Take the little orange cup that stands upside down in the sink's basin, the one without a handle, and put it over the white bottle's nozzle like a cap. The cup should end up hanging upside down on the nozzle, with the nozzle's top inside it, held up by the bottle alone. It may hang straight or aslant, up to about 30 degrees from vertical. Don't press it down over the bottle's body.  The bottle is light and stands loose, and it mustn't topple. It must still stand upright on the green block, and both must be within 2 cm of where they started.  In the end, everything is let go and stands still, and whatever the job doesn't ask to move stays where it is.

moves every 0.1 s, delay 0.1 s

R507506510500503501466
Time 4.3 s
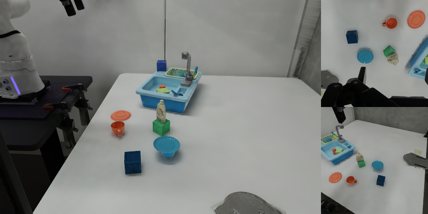C529 R447522424522597506497494600088e324445469

R513512520500507501466
R521518530501510502470
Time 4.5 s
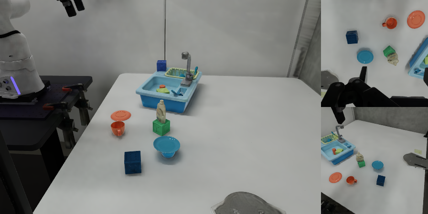C529 R448523426521598506499494600075e324444469

R526522536501512502479
R528524537501513502488
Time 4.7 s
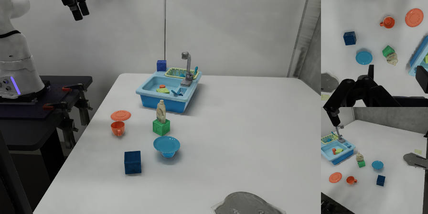C529 R451526431520598506504493600056e326443470

R528524536500513502500
R528524536500514502500
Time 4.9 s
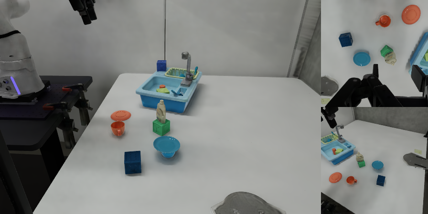C529 R455529437519598505510493599053e330442470

R528524535501514501500
R528524535501514501500
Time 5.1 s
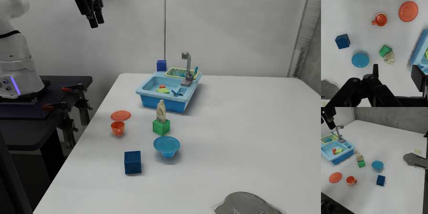C529 R458533442518598504517493598053e333441470

R528524535501514502500
R528524535501514502500
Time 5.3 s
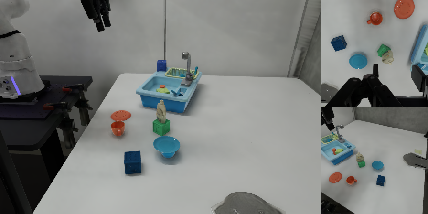C529 R462536447518598503523493597053e337439470

R528525536501514502500
R529524536501514502500
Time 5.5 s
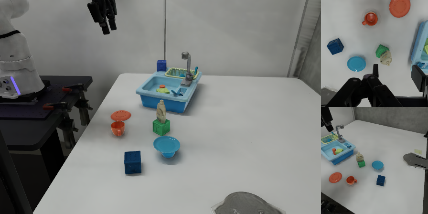C529 R465540453517599502529493595053e342438471

R530524535501513502500
R531523535501513502500
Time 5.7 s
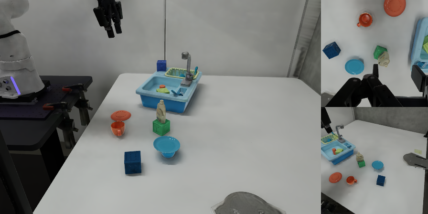C529 R468544458516599501535494593053e347437471

R532524535502514502500
R533524535502514502500
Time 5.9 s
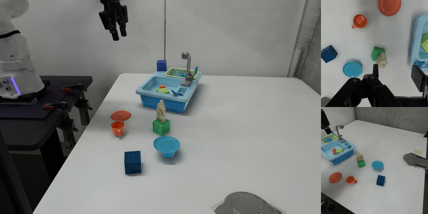C529 R471548463515599500541494591053e352436472

R533525536502514502500
R533525536502514502500
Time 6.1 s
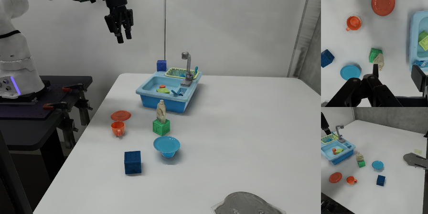C529 R475551469514599500547494588053e358436472

R533526536502514502500
R533527536501514502500
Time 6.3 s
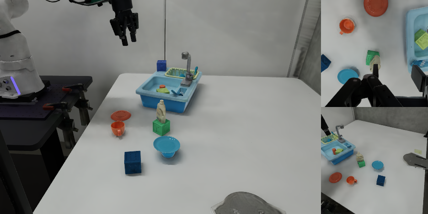C529 R478555474513599500553493585053e364436472

R533527535501513502500
R533528534500513502500
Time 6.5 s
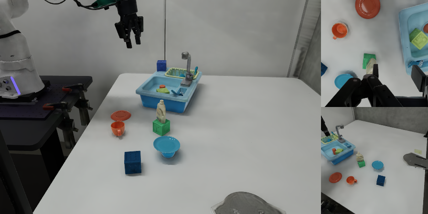C529 R482559479511599500558493581053e371437473

R533529534500513502500
R533530534500513502500
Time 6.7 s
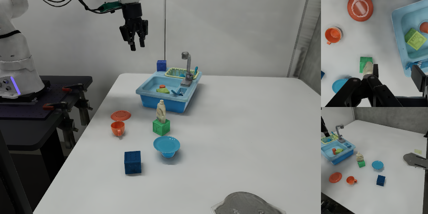C529 R485563484510599499563494577053e377438473

R533530534501513502500
R533531534501513502500
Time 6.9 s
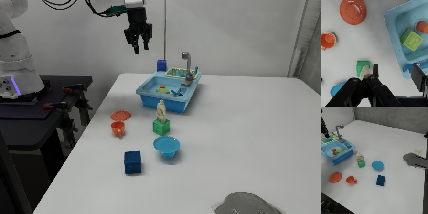C529 R488567489509600499568495573053e384439474

R532532533501513502500
R532532533500513502500
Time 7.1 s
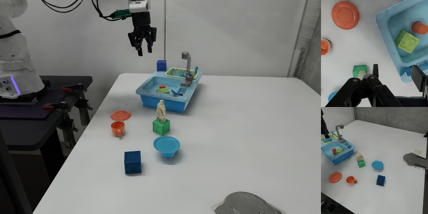C529 R491572494507600499573495569053e390442474

R532534533500514502500
R532535532500514502500
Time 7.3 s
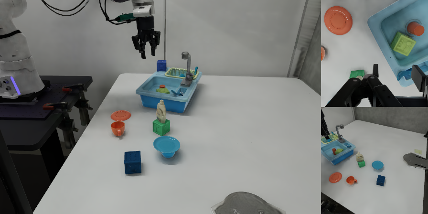C529 R495577499506600499577496564053e396444475

R531535531500513501500
R531537529500513501500
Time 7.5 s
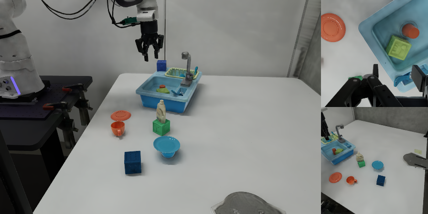C529 R497581504504600499581497559053e402448477

R530539527500513501500
R530540525500513501500
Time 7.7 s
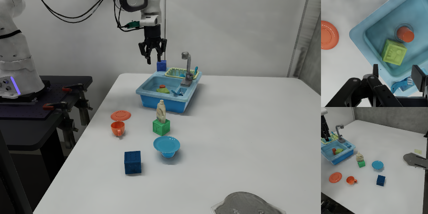C529 R500587509503600500584497553053e408452479

R528542522500513501500
R526540519500512501500
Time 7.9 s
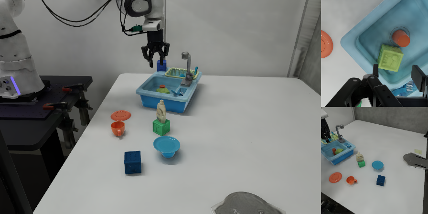C529 R503593512502600500588498548053e413456481

R523537515500511501500
R520531513500510501500
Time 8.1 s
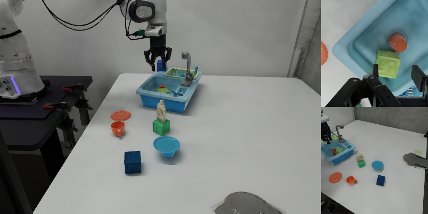C529 R505598515501600500590499543053e417460482

R517522509500508500500
R515518507500506500500
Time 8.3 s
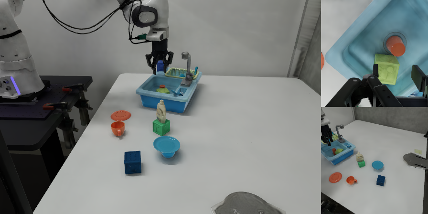C529 R506603516500600500592500540053e420463484

R512514505500506499500
R510513504500505499500
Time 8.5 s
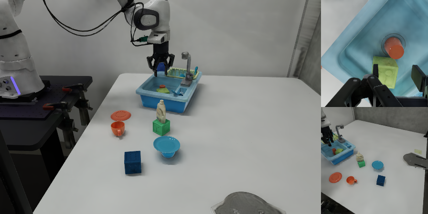C529 R507605517500600500592500538053e422465484

R509512504500505499500
R508511503500504500500
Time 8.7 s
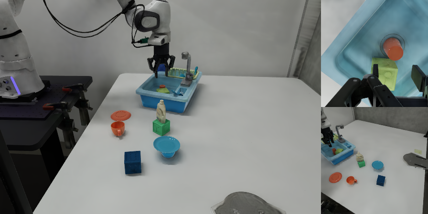C529 R508607517500600500593500537053e423467485

R508510503500504500500
R508510503500504500500
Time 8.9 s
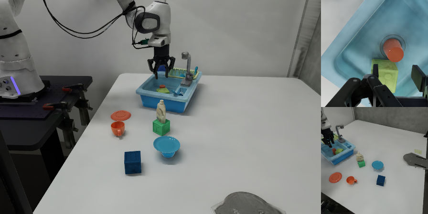C529 R508608517499600500593501536053e424468485

R508509503500504499500
R507506503500504499500
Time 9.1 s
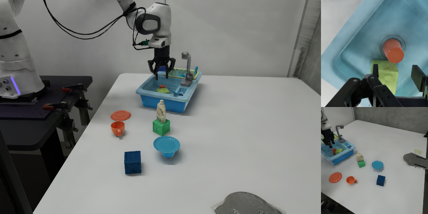C529 R508610517499600499594501534053e424469486

R507504503500503499500
R506501503
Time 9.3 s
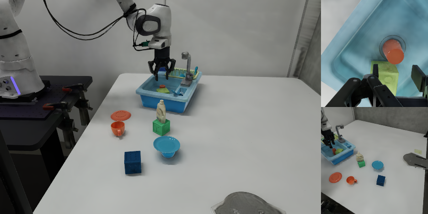C529 R508611517499600499594501534053e425469486

R506500502
R506500502
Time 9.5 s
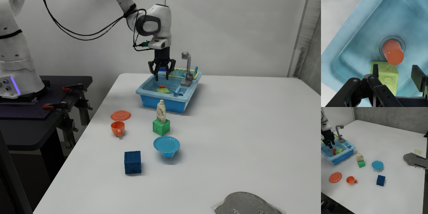C529 R508611517499600499594501534053e425469486

R506500502
R505500502
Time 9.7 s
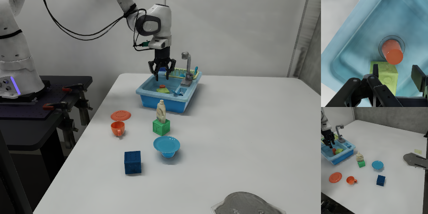C529 R509610517499600499594501533053e425469486

R503501502
R502501501
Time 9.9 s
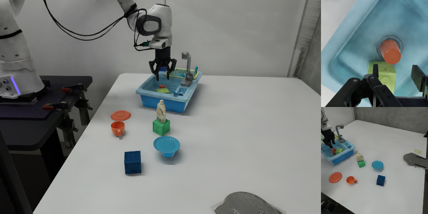C529 R509610518500600499595500532053e425470487

hold
hold
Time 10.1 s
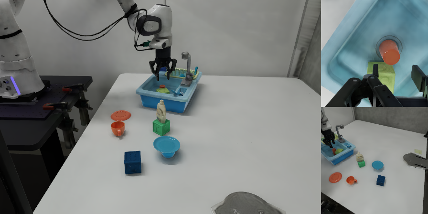C529 R510611518500600499595500532053e425470487

hold
hold
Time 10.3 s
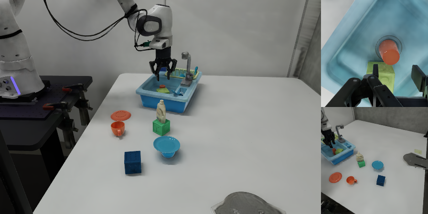C529 R510611518500600499595500532053e425470487

hold
R499508502
R498517504
R499525505
R500528504
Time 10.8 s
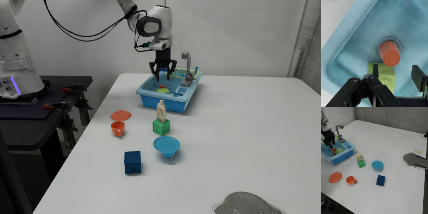C529 R509614519500600500595500532053e426472487

R501526503
R502521502
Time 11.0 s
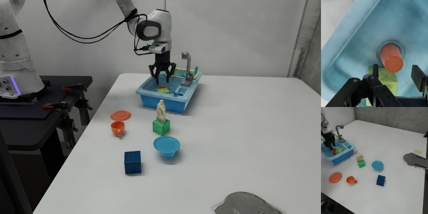C529 R509618519500600500595501532053e428474488

R503515501
R503511501
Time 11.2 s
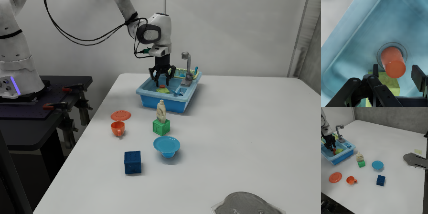C529 R509621519499600500595501532053e429476489

R502509500
R502509500
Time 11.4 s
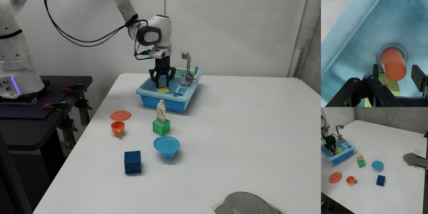C529 R509622519500600500595501532053e429477489

R501509500
R501510501
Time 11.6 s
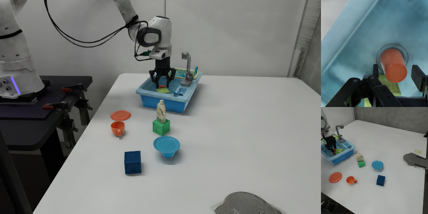C529 R509624519500600500595501532053e430478489

R501507501
R501504501
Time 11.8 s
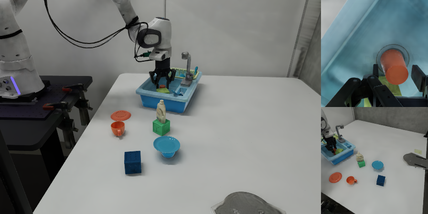C529 R509625519500600500595501532053e430479489

R501502501
hold
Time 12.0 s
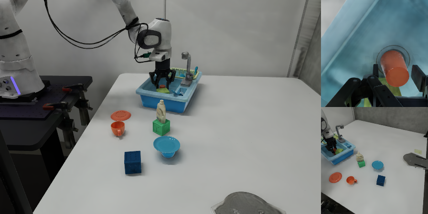C529 R509625519500600500595500532053e430479489

hold
hold
R500500500500500500460
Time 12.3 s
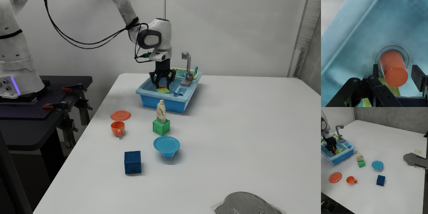C529 R509625520500600500595500532053e430479490

R500500499500500500460
R500500499500500500460
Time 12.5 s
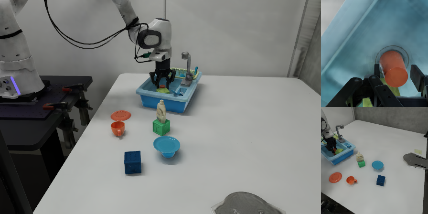C529 R509625519500600500595500532041e430479490

R500500499500500500460
R500500500500500500466
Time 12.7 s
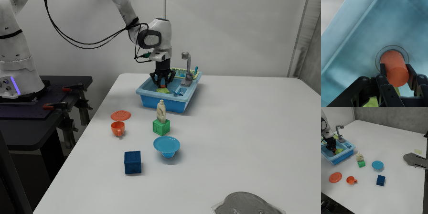C529 R509625519500600500595500532034e430479490

R500500500500500500466
R500500500500500500466
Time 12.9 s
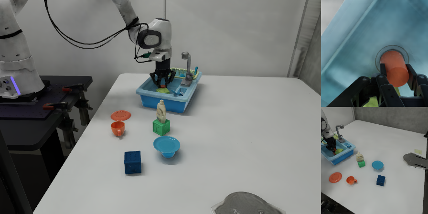C529 R509625519500600499595500532034e430479490

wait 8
R500488500
R500476500
R499453500
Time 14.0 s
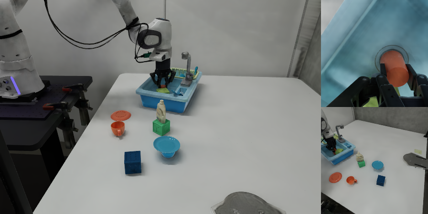C529 R510625520500600500595500532034e430479490

R497432499
R493418488
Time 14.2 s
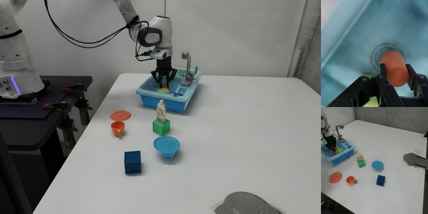C529 R513619520502600500595498532034e428476489

R487413477500500503490
R482435477500499504490
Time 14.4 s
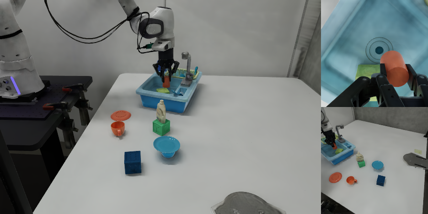C529 R515607519503600500595497530034e425470488

R480453467498498503490
R479468461497497503490
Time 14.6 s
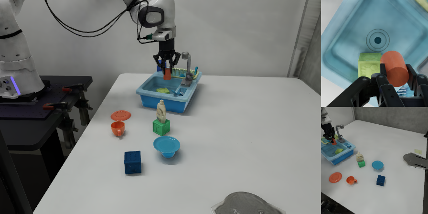C529 R515598516503600499596497529034e421465486

R480474455496497502490
R482479463496497503490
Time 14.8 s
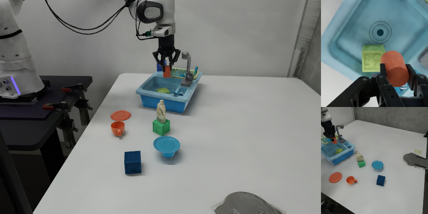C529 R514595510503600498596497529034e419462484

R483481459496497502490
R484482456495496502490
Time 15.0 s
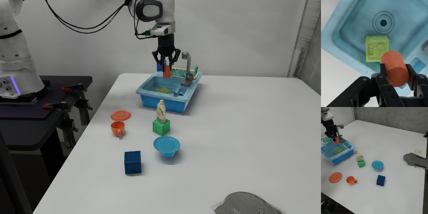C529 R514593505504600497596497529034e418460483

R485483450494496501490
R485485458495496501490
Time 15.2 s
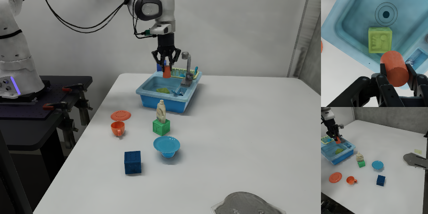C529 R514592499504600494596498529034e417459482

R486487457495496501490
R486488456495496501490
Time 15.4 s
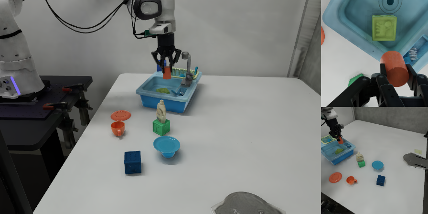C529 R514591493504600492596498529034e416458481

R487490451495496500490
R488491460496497500490
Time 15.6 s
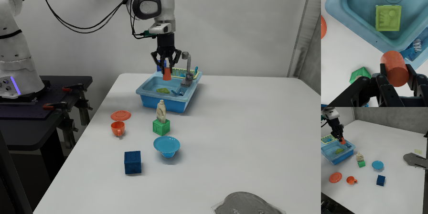C529 R514590487504599490596499529034e415457479

R489492458496497500490
R490493457496496500490
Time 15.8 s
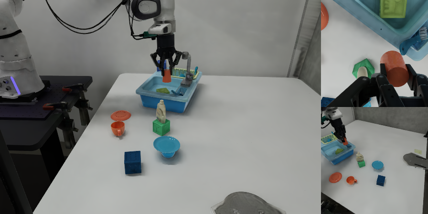C529 R513590481504599488596499528034e415457478

R490494453495496499490
R490494461496496499490
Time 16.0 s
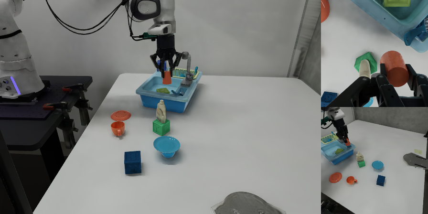C529 R514590474505599485596500529034e415457477

R490495460496496499490
R490495462497496499490
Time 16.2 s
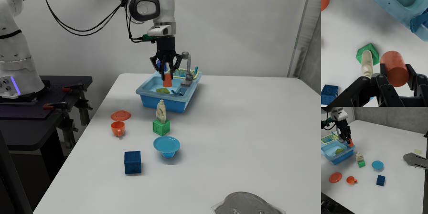C529 R514590468506598483596499529034e415457476

R491495462497496499490
R491495465497496500490
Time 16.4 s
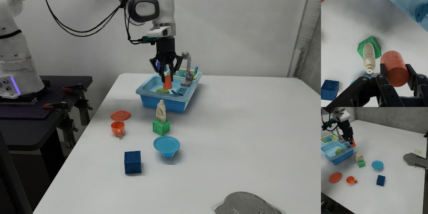C529 R514591463507598481596499529034e415457475

R490495473498496500490
R491496479498496500490
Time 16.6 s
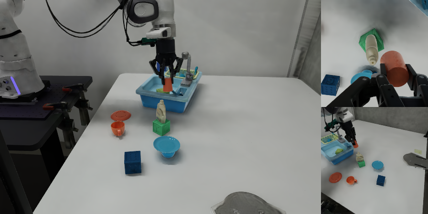C529 R514590458507598480596499528034e415457474

R491496483498496500490
R491496484498496500490
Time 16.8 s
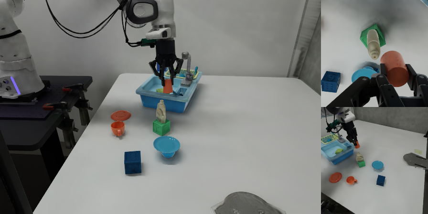C529 R514590456507598479596499529034e415457473

R491497485499496500490
R491497486499496500490
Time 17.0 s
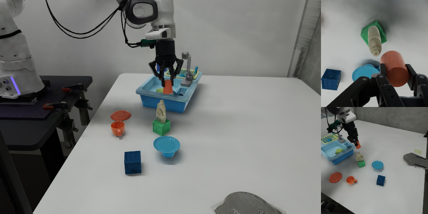C529 R514590454508597478596499529034e415457473

R492497487499496501490
R492497487499496501490
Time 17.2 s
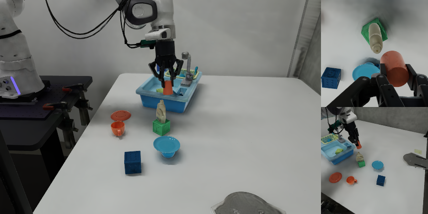C529 R513591452508597478596499529034e415456473

R492497488499496501490
R493498490499496501490
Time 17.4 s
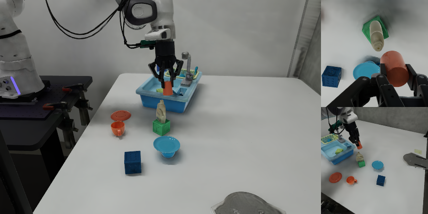C529 R513590451508597478596499529034e415456473

R493498493499496500490
R493498495499496500490
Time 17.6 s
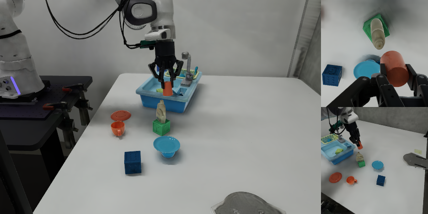C529 R513590450508597477596499529034e415456472

R493498496500496501490
R492498497500496501490
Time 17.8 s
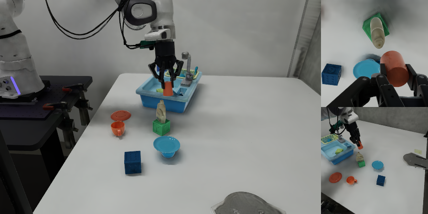C529 R513590450508597477596499529034e415456472

R492498497500497501490
R493498497
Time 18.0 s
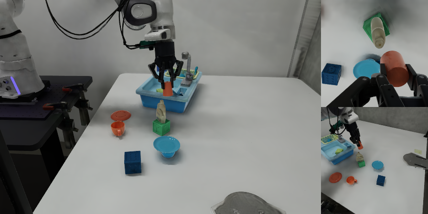C529 R513591449508597477595499530034e415456472

R494497499
R496496500
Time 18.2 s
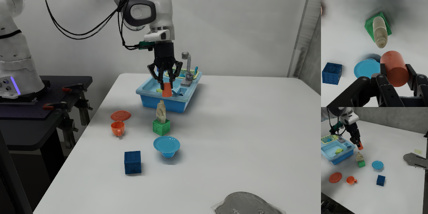C529 R512591449508597477595500531034e414456472

R497496501
R499497502
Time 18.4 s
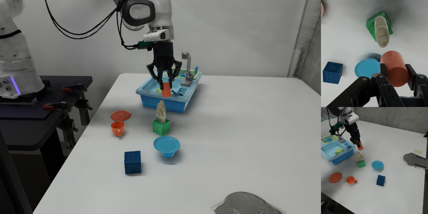C529 R512590448508597477595500532034e414456472

R499499502
hold
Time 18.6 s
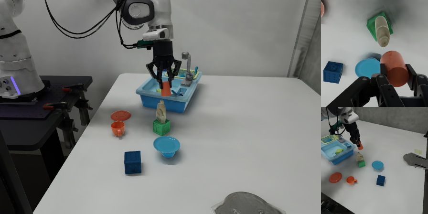C529 R511590449508597477595499532034e413455472

hold
hold
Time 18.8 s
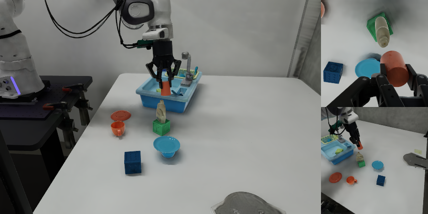C529 R511590449508597477595500532034e413455472

hold
hold
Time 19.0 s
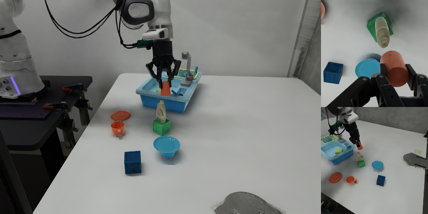C529 R511590449508597478595500532034e413455472

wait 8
R497502503
R493504506
R488507510500500499490
R485510512
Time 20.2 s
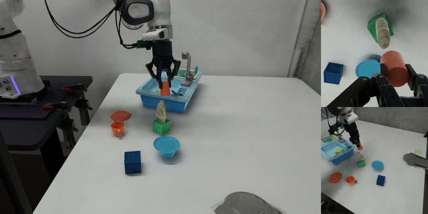C529 R510591450508597478595500533034e413455472

R486513511
R488514509
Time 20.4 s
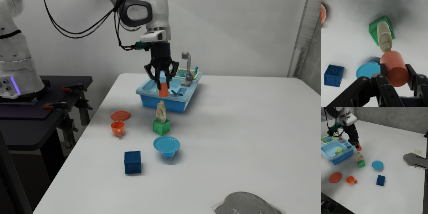C529 R508593451508597478594500533034e413455472

R492515506
R496516503
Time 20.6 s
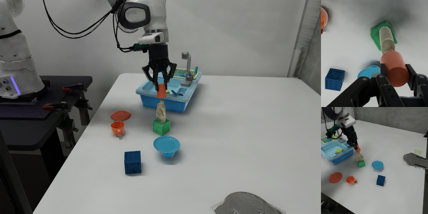C529 R507595453508597478594499533034e413455472

R499513501
R500513500
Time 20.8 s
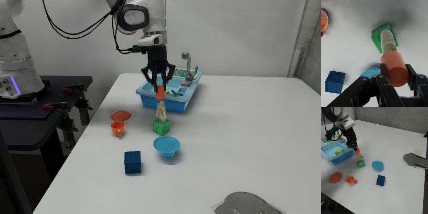C529 R506597453508597478594499533034e414456473

R501512500
R501512500
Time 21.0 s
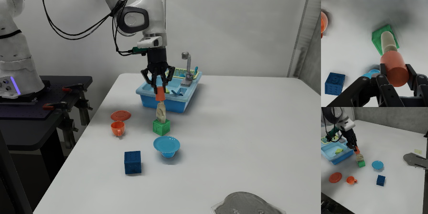C529 R506598453508597479594499533034e415457473

R502511500
R502511499
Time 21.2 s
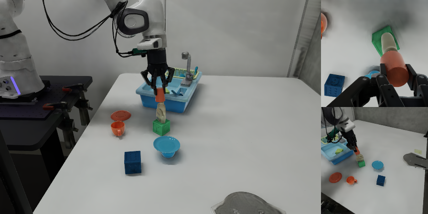C529 R506600454508597479594499533034e416457473

R502511499
R503510499
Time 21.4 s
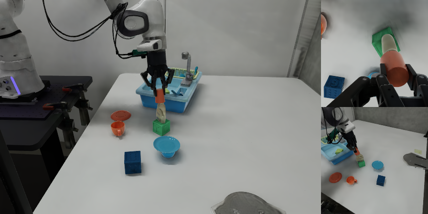C529 R505601454508597479594499533034e416458473

R503507498
R503505498
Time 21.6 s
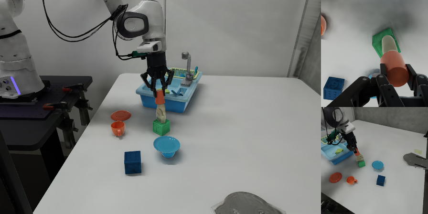C529 R505602454508597479594499533034e417458473

R504503498
R504501497
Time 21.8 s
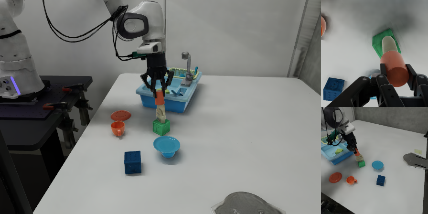C529 R505602454508597479594499533034e417459473

R504501497
R504501497
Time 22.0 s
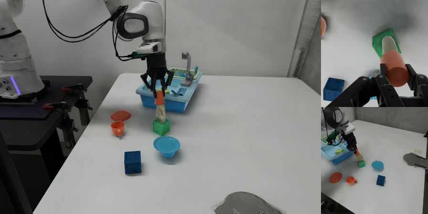C529 R505602454508597479594499533034e417459473

R504502498
R503502499
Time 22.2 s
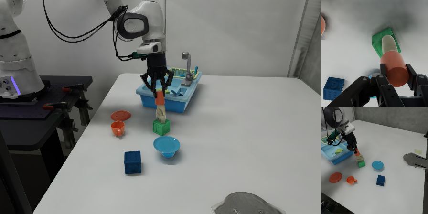C529 R506602454509597478595499532034e417459474

R503501499
R502500499
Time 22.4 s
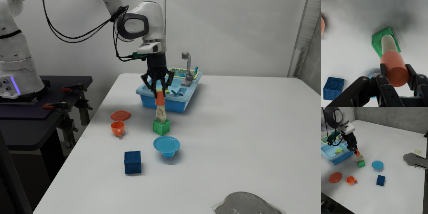C529 R506603454509597478595499532034e417459474

hold
hold
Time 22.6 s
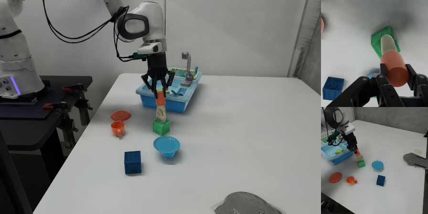C529 R506603453509597477595499532034e418459474

hold
hold
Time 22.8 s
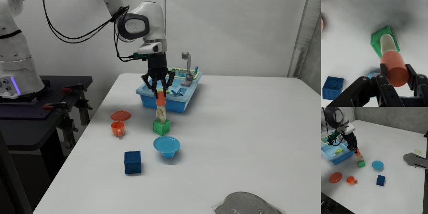C529 R506603453509597477595499532034e418459474

hold
R499500501501500500534
R499500500501500500534
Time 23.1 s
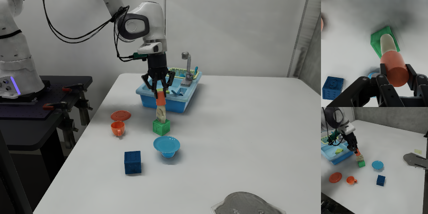C529 R506603453509597477595499532034e418459474

R499500500501500500534
R499500500501500500526
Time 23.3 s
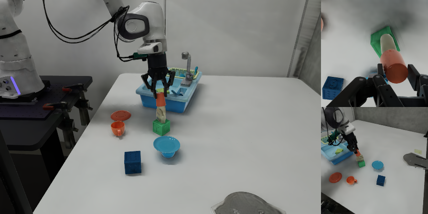C529 R506603453509597477595499532050e418459474

R499500500501500500518
R499500501501500500509
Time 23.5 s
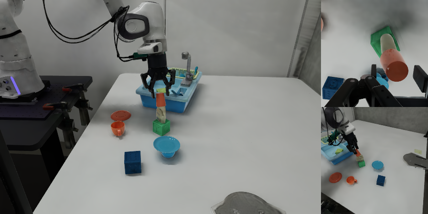C529 R506603453509597477595499532067e418459474

hold
R499500502
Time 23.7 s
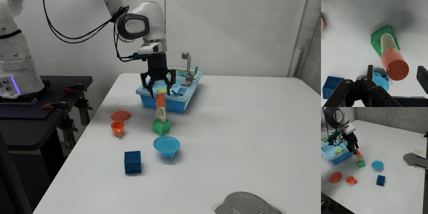C529 R506603453509597477595499532068e418459474

R499500502
R499500502
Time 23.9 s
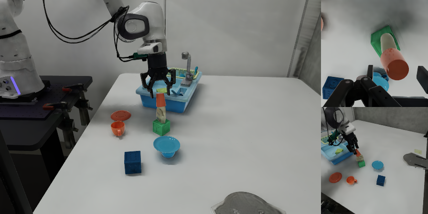C529 R506603453509597478595498532068e418459474

hold
hold
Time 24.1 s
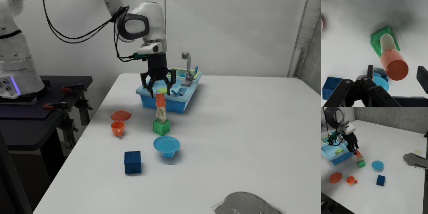C529 R506603453509597478595498532068e418459474

hold
R498491503
R497482504
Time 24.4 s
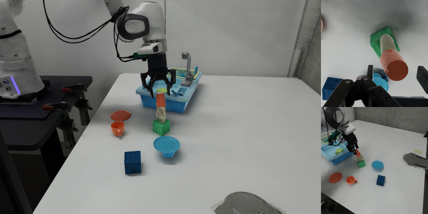C529 R506603453509597478595498531068e418459474

R496468507
R493455509
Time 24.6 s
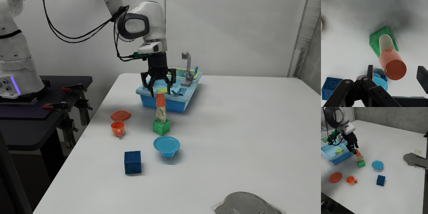C529 R508601454511597478595497532068e416458474

R488448511
R485446512
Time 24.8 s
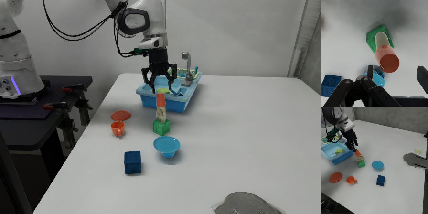C529 R508595455511597479595496532068e413455474

R484460510
R485475506
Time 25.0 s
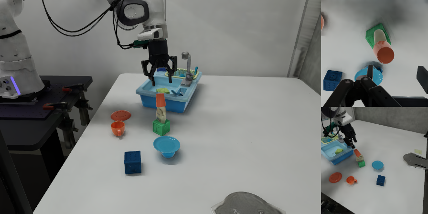C529 R508587457512597479595495532068e409452474

R486489503
R488497501499500503500
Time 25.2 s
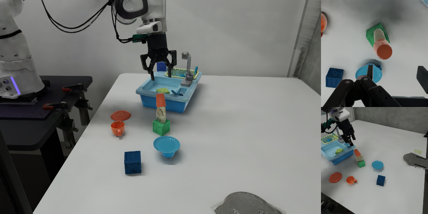C529 R507585457512597479595495532068e407450474

R489499501499500503500
R491498500
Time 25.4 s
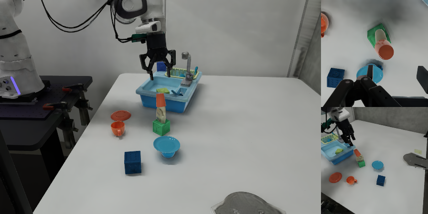C529 R506585457511597479595496532068e407450474

R493496500
R496495500
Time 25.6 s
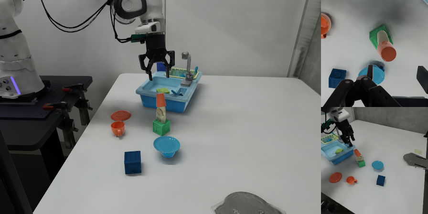C529 R505586458510597479595497532068e406450474

R498496499
R499498498
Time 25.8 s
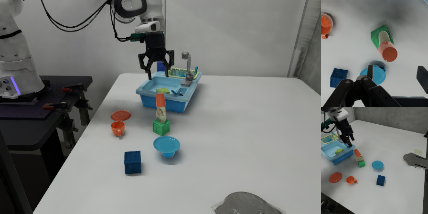C529 R505585458509597478595498532068e406450474

R499500498
hold
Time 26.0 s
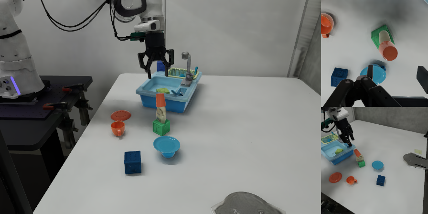C529 R504584458509597478595498532068e405449474

hold
hold
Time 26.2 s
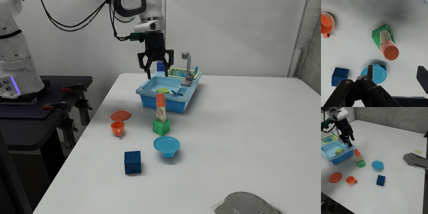C529 R504584457509597478595498532068e405449474

hold
hold
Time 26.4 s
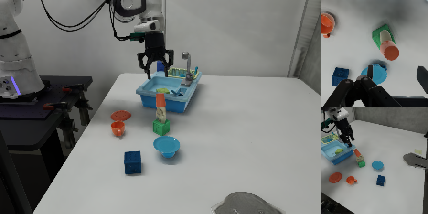C529 R504584457509597478595498532068e405449474

hold
hold
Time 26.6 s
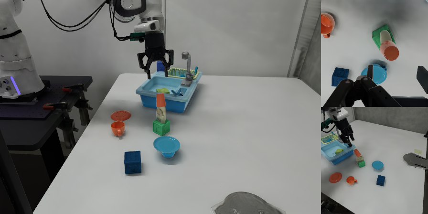C529 R504584458509597478595498532068e405449474

hold
hold
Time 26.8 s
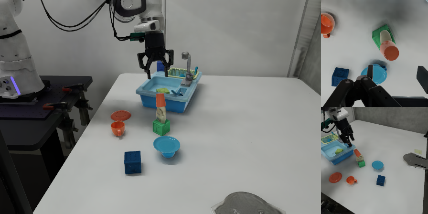C529 R504584458509597478595498532068e405449474

hold
hold
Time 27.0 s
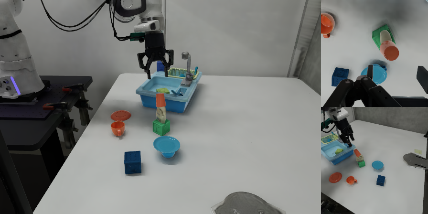C529 R504584458509597478595498532068e405449474

hold
hold
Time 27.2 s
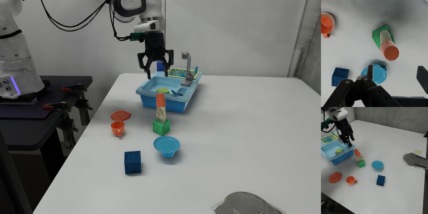C529 R504584458509597478595498532068e405449474

hold
hold
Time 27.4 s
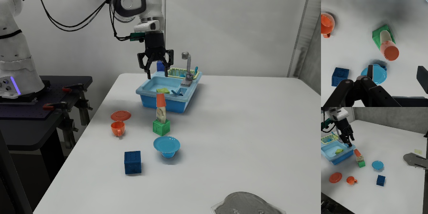C529 R504584458509597478595498532068e405449474

done
